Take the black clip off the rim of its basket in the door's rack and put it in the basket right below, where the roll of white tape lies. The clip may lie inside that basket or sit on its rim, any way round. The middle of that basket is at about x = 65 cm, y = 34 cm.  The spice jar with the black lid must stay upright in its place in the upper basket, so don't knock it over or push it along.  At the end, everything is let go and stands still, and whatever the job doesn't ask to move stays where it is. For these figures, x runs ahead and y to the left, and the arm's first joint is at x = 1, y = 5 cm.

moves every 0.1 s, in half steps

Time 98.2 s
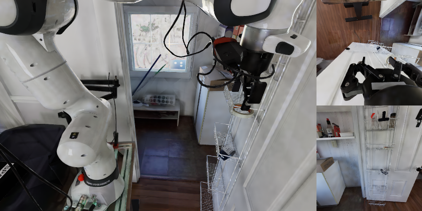C532 R563565355506599515507485599088e439499341

R492492527497502490495
R485484555496504482495
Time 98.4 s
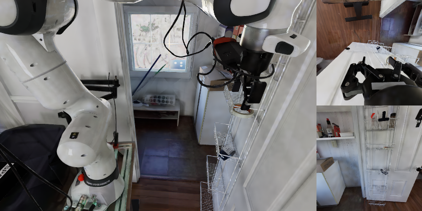C532 R564565356507599514507485599085e438499342

R484484557495504480500
R476476570493506477494
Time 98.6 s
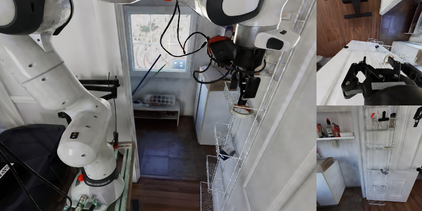C532 R563563362512598513506486599082e435500342

R472472573492508473494
R473468579490510469500
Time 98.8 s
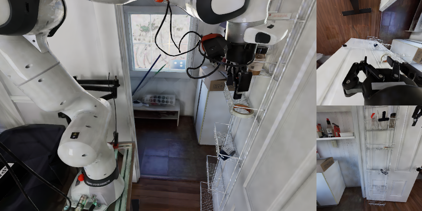C532 R563562366516598512506486599076e432500343

R476476556490508475500
R478474558490510475494
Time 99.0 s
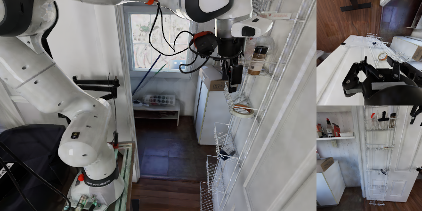C532 R561559374524597509507489599076e427501344

R484470559492510471494
R490466570490510469500
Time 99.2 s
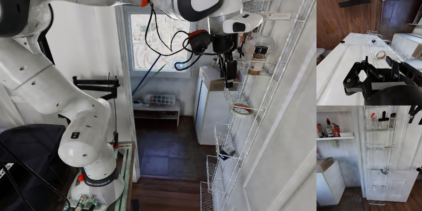C532 R560557379530595507508490599070e424502344

R489474552492508475500
R492470556492508475494
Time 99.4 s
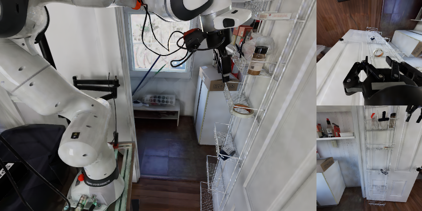C532 R560555384536593505508491599070e421503345

R498464557492510471494
R503456566489510467500
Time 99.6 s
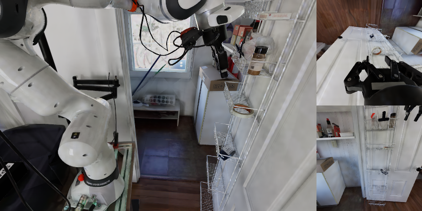C532 R560552389542591503509492599064e419504346

R501468548492508475500
R508456559490510469500
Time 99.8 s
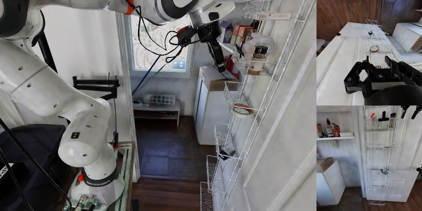C532 R560550395548588501510494599064e418504347

R518440570488512461500
R531422589485514454492
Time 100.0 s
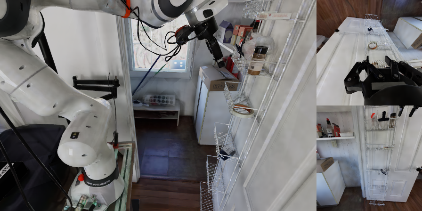C532 R561546401556583498511495599063e417505350

R537410602485516452492
R547402603485516452490
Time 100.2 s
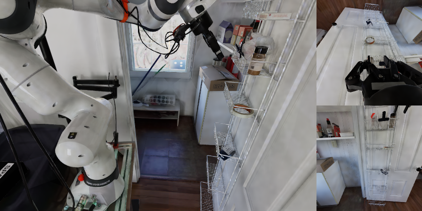C532 R562540409566575492514498599056e416506354

R557396601487514453500
R559408587490512461500
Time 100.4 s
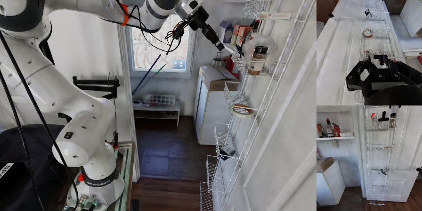C532 R565534416574566487517500599052e417506359

R557420575494508469500
R545446546497506482500
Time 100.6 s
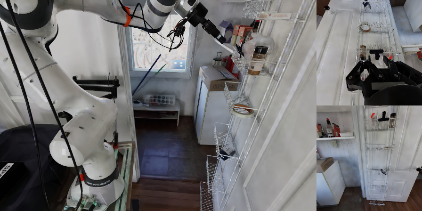C532 R568529422578560484519501598052e419507363

R534464526501504490500
R524478511
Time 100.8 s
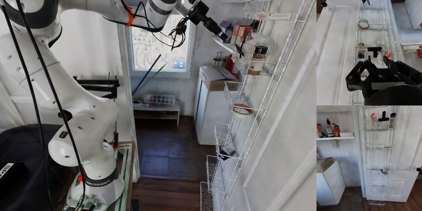C532 R570527423580558484519501598052e421506365

R517484504
R511486505
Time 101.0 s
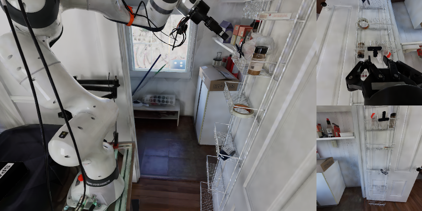C532 R570527423580558484519500598052e421506365

R509488505
R509490505
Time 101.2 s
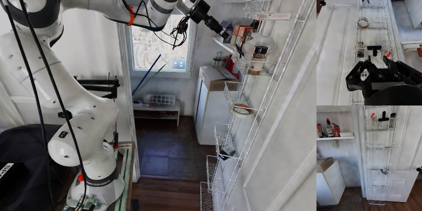C532 R571526424580558484520500598052e422506365

R506494501
R504498499
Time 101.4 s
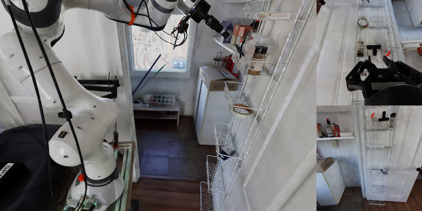C532 R571525424580557484520500598052e422506365

hold
hold
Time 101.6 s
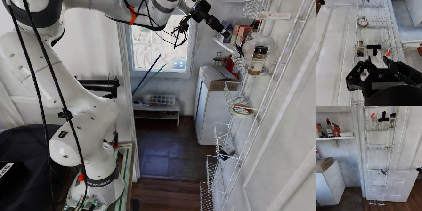C532 R572525424580557484520500598052e423506365

R496502499
R496502499
R496502499
R496502499
R498500498
R497500496
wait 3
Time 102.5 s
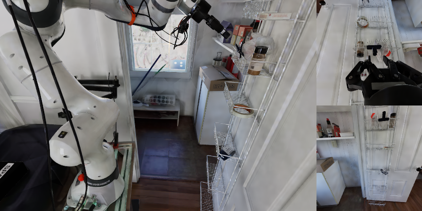C532 R572525424580558484520500598052e423506366

R514512496497500490500
R532524496495500480500
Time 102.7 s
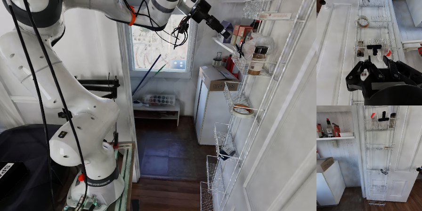C532 R572525424581556483521500598052e423506366

R548538493494500471500
R559548490493498463500
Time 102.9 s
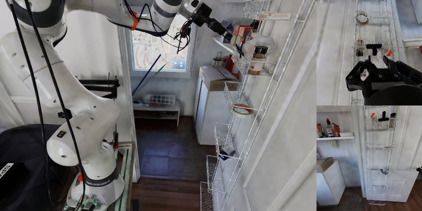C532 R576527424585550482521500598052e423506368

R561548485494498469500
R556544482495498477500
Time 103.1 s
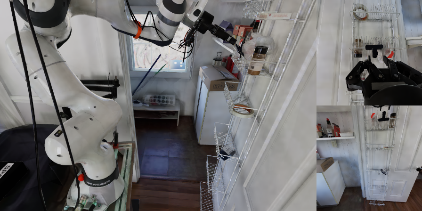C532 R581531423588544481521500598052e424508372

R546532483496500484487
R539522488498498486487
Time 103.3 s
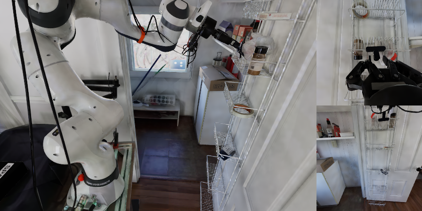C532 R585534422589541480521501598045e425509375

R523512495499498490460
R514508498499496492460
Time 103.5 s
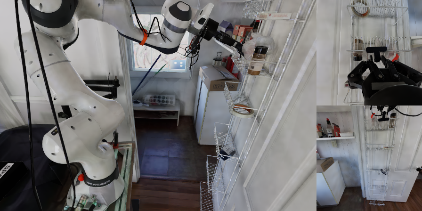C532 R587535421590540480522501598034e426509376

R504504499499496494461
R502502502499496494471
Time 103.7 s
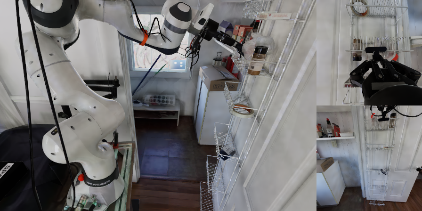C532 R587535422590539481521501598023e426509377

R501504496499498496478
R503504495499498496478
R501500496499498496478
R499498496
R494484497
R488468500
R482454501
R478438501
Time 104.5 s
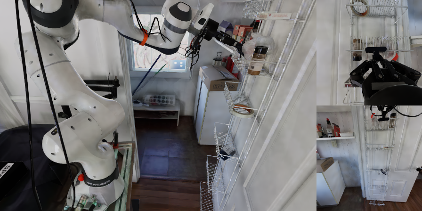C532 R587534422590539481521500598022e426509376

R478440501
R478444501
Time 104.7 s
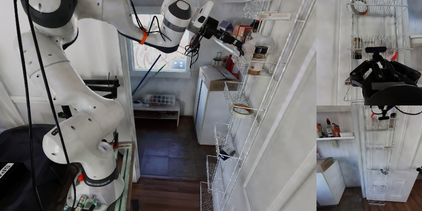C532 R586532422590539481521500598022e426509376

R482454503
R486462502
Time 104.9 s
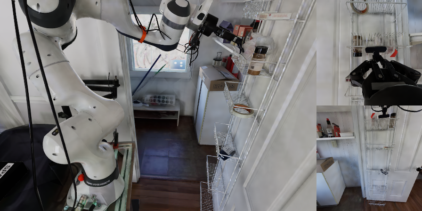C532 R585529422591538481521499598022e425509375

R488478500
R492492497
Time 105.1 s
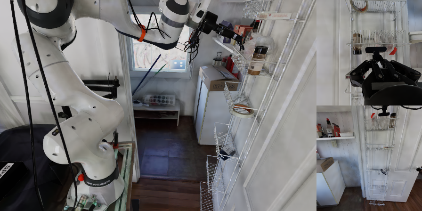C532 R585527422591537481521499598022e424509375

R494498497
R495502497
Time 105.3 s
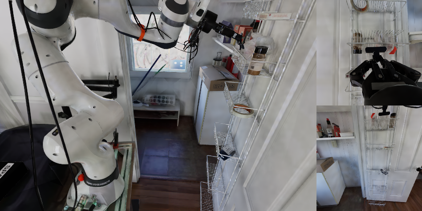C532 R584527422591537481520500598022e424509375

R497504496
R498506498
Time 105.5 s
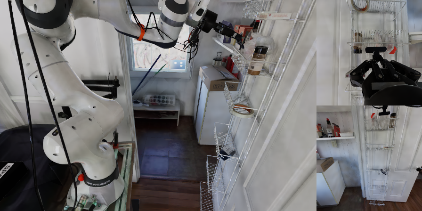C532 R584527422591538481520500598022e424509375

R498506498
R500506498
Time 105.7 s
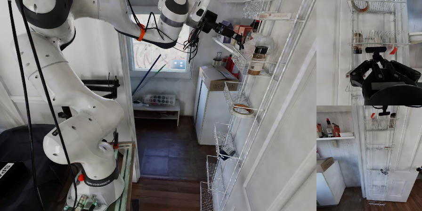C532 R584527422591538481520501598022e424509375

hold
hold
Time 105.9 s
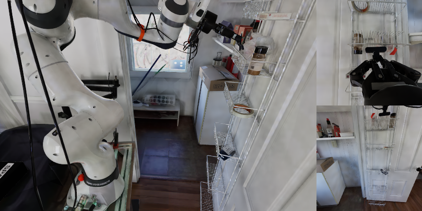C532 R584527422591538481520501598022e424509375

hold
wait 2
R477506509
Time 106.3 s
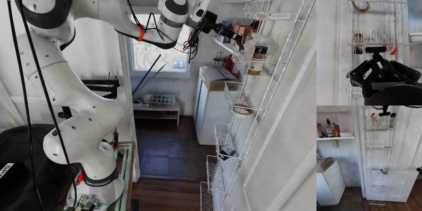C532 R584527422591538481520501598022e423509375

R456514516
R446540522
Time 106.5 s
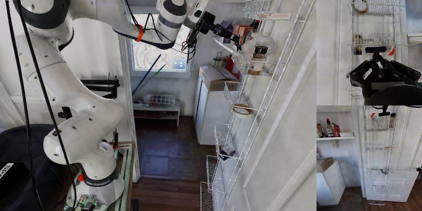C532 R581529424591538482519501598022e421510375

R448562519
R461564512
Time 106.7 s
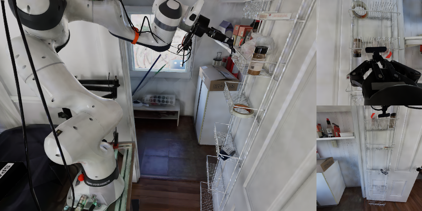C532 R578531425591539483518501598022e419511375

R477576511502504500490
R492584513
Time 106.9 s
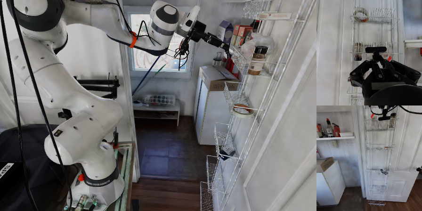C532 R575538426590539481520502598022e416512376

R501594518
R509598519506500499490
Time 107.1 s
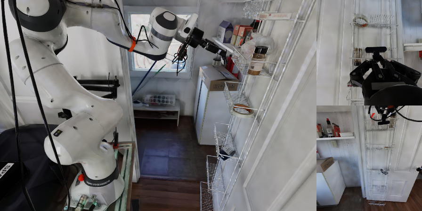C532 R574546427589541481520502598022e416513378

R513598518
R515594518
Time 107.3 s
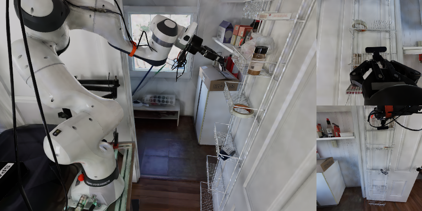C532 R574553428589542482520502598022e416514380

R525592519504502497490
R535590517
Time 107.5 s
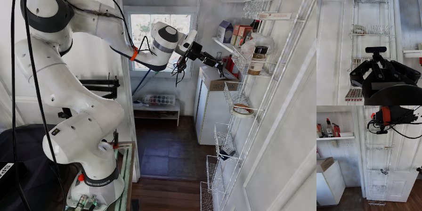C532 R575561428588543481520501598022e418516383

R540578515502500498490
R560564510504500499490
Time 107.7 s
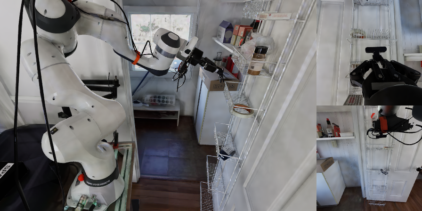C532 R576566429588543481521502598022e419517386

R576552506505498503490
R576538508
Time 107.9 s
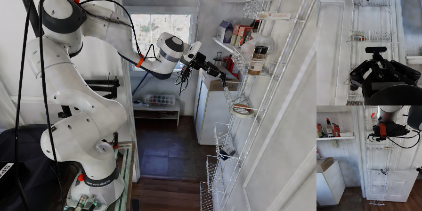C532 R582572427587544480521502598022e424518390

R586528508507498507490
R592524511508496511490
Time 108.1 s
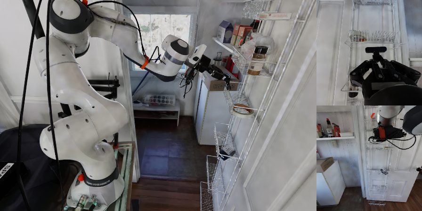C532 R587575425587545479523503597022e429518393

R577516519508494511490
R577522519510494517490
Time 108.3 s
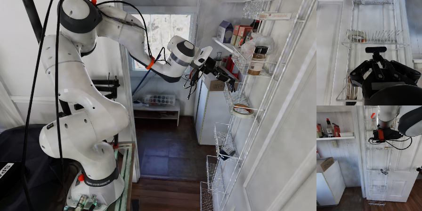C532 R592577424585548478523503597022e435518394

R575532520511492521490
R570546521512492527490
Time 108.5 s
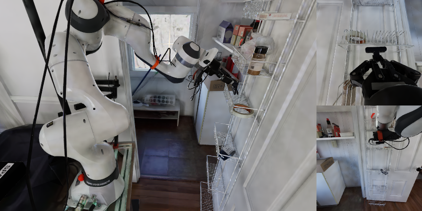C532 R597581423583552479523503597022e441516393

R559550520512492529490
R545534522514494524490
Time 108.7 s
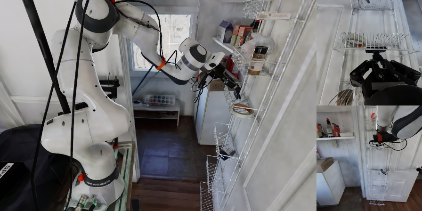C532 R601586422579557480522503597022e449515391

R532524526513494520490
R522516527510496517490
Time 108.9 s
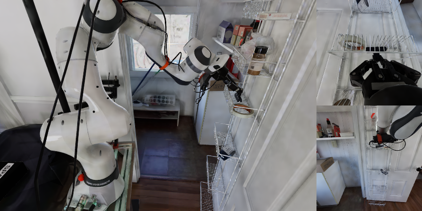C532 R603590422577562482521502598022e453514390

R516514526508496513490
R514506524505498509490
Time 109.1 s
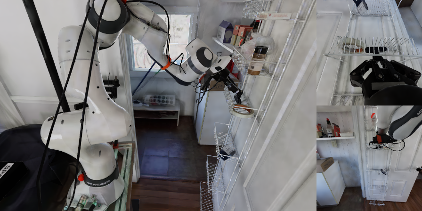C532 R604592423575564483521502598022e456514389

R511502523505498507490
R511498521505498505490
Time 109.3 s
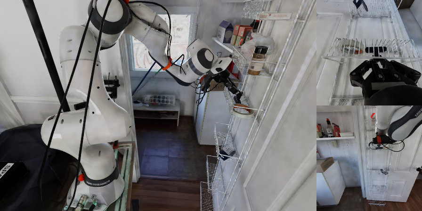C532 R604594423574565483521502598022e457514389

R511498521505498503490
R511498519
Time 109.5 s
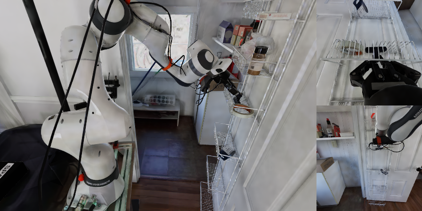C532 R604595423573566483521502598022e458514389

R511498519
R511496521
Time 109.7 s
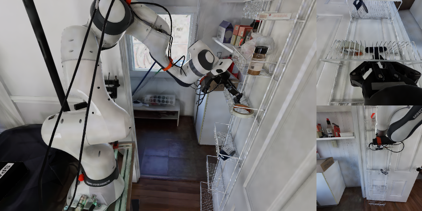C532 R604596423573566483521502598022e458514389

R509494521
R509494521
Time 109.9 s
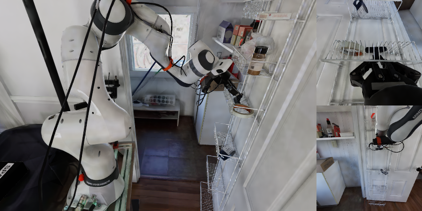C532 R605596423573567483521502598022e458514389

R509494521
R509494521
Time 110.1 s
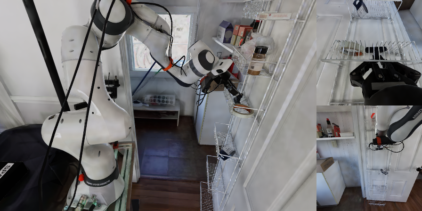C532 R605596423573567483521502598022e459514389

R507492523
R507492521
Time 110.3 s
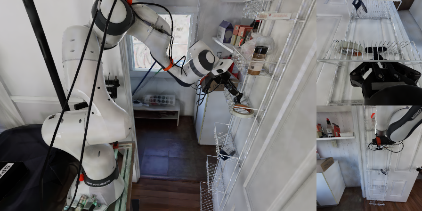C532 R605596424573567484521501598022e459514389

R504492516
R503492510
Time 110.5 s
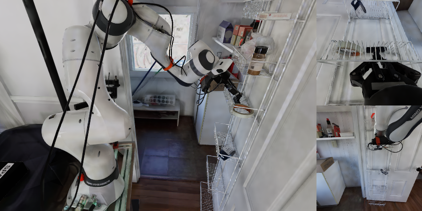C532 R605596425573567484520501598022e459514389

R503492504
R504492501
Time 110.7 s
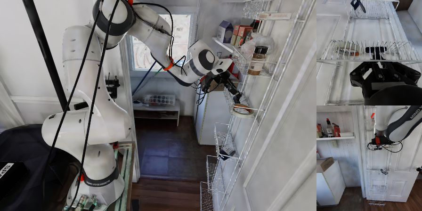C532 R605596426573567484520501598022e459514389

R504494499
R502494500
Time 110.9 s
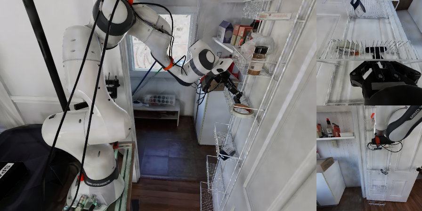C532 R605595426573567485520501598022e459514389

hold
hold
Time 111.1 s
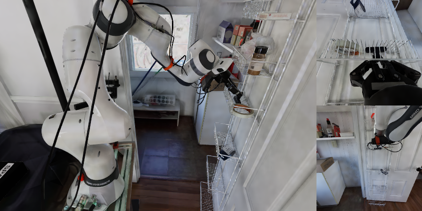C532 R606595426573567485520501598022e460514389

hold
R498500500502500502522
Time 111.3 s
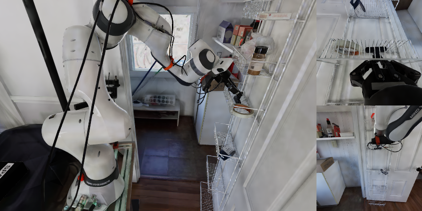C532 R606595426573567485520500598022e460514389

R498500498502500502522
R498500498500500502522
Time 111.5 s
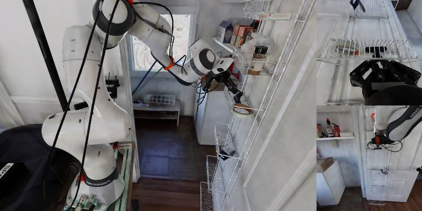C532 R606595426573567485520500598028e460514389

R496500499500500500521
R482490503500500500511
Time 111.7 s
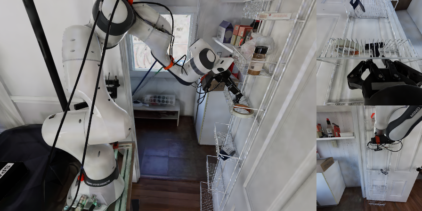C532 R606594426573567485520500598041e460514389

R470478504
R441452508
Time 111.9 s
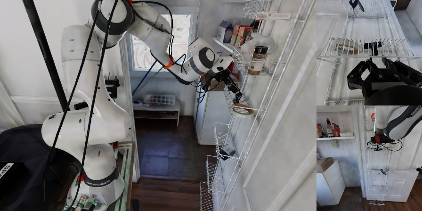C532 R605592427574566486519499598043e458513388

R414434508
R392422509
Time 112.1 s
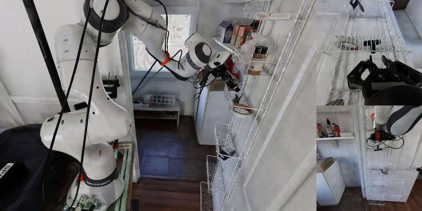C532 R600586429574566486518499598043e453511385

R382420508
R392434505501504504500
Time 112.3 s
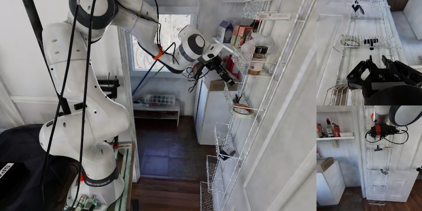C532 R592578431574566487518499598043e447508380

R405446499501504504500
R438472491
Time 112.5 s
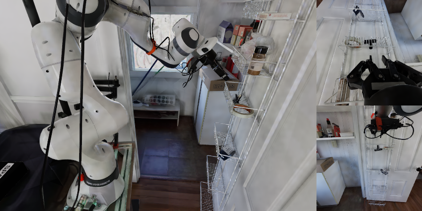C532 R585574432574567488518499598043e442506376

R464490485498506502500
R483502482498506500500
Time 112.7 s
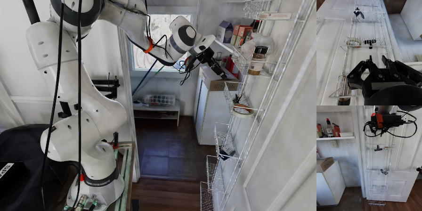C532 R583573433573567487518499598043e441506375

R491506481498506500500
R492504483
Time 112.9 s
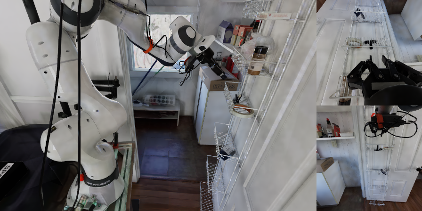C532 R583573432573567487518499598043e440506375

R492502485
R492500489
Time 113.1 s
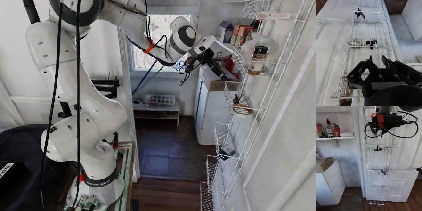C532 R583573431573567487518500598043e440505375

R493500493
R495498497
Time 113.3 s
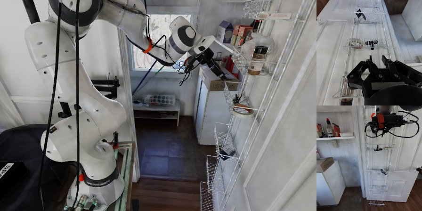C532 R582574431572568486519500598043e440505374

hold
hold
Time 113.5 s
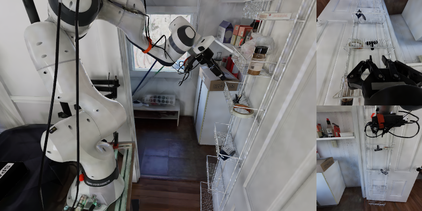C532 R582574431572568486520500598043e440505374

R502496498
R502498498
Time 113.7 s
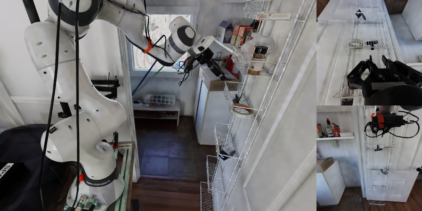C532 R582574431572567486520500598043e440505374

hold
hold
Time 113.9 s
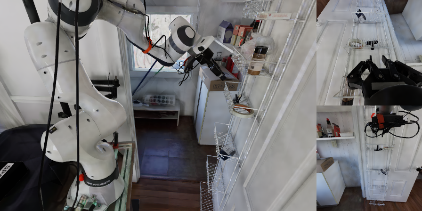C532 R582574431573567485520500598043e440505374

hold
hold
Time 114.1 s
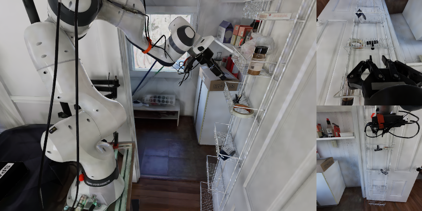C532 R582573430573567485520500598043e439505374

hold
hold
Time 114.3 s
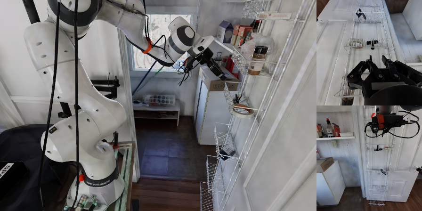C532 R582573430573567485520500598043e439506374

hold
hold
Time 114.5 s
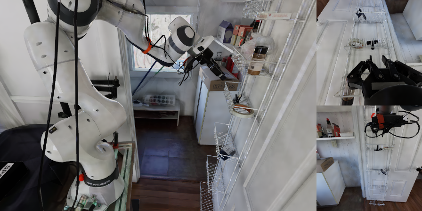C532 R582573430573567485520500598043e439506374

hold
hold
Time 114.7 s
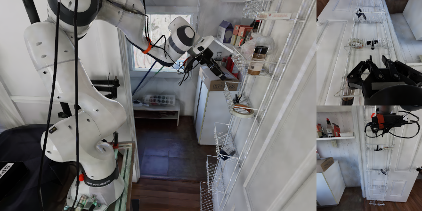C532 R582573430573567485520500598043e439506374

hold
hold
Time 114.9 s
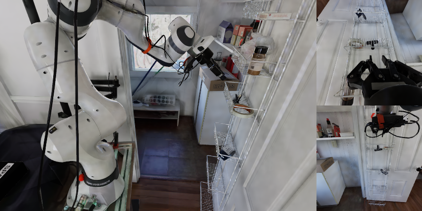C532 R582573430573567485520500598043e439506374

done
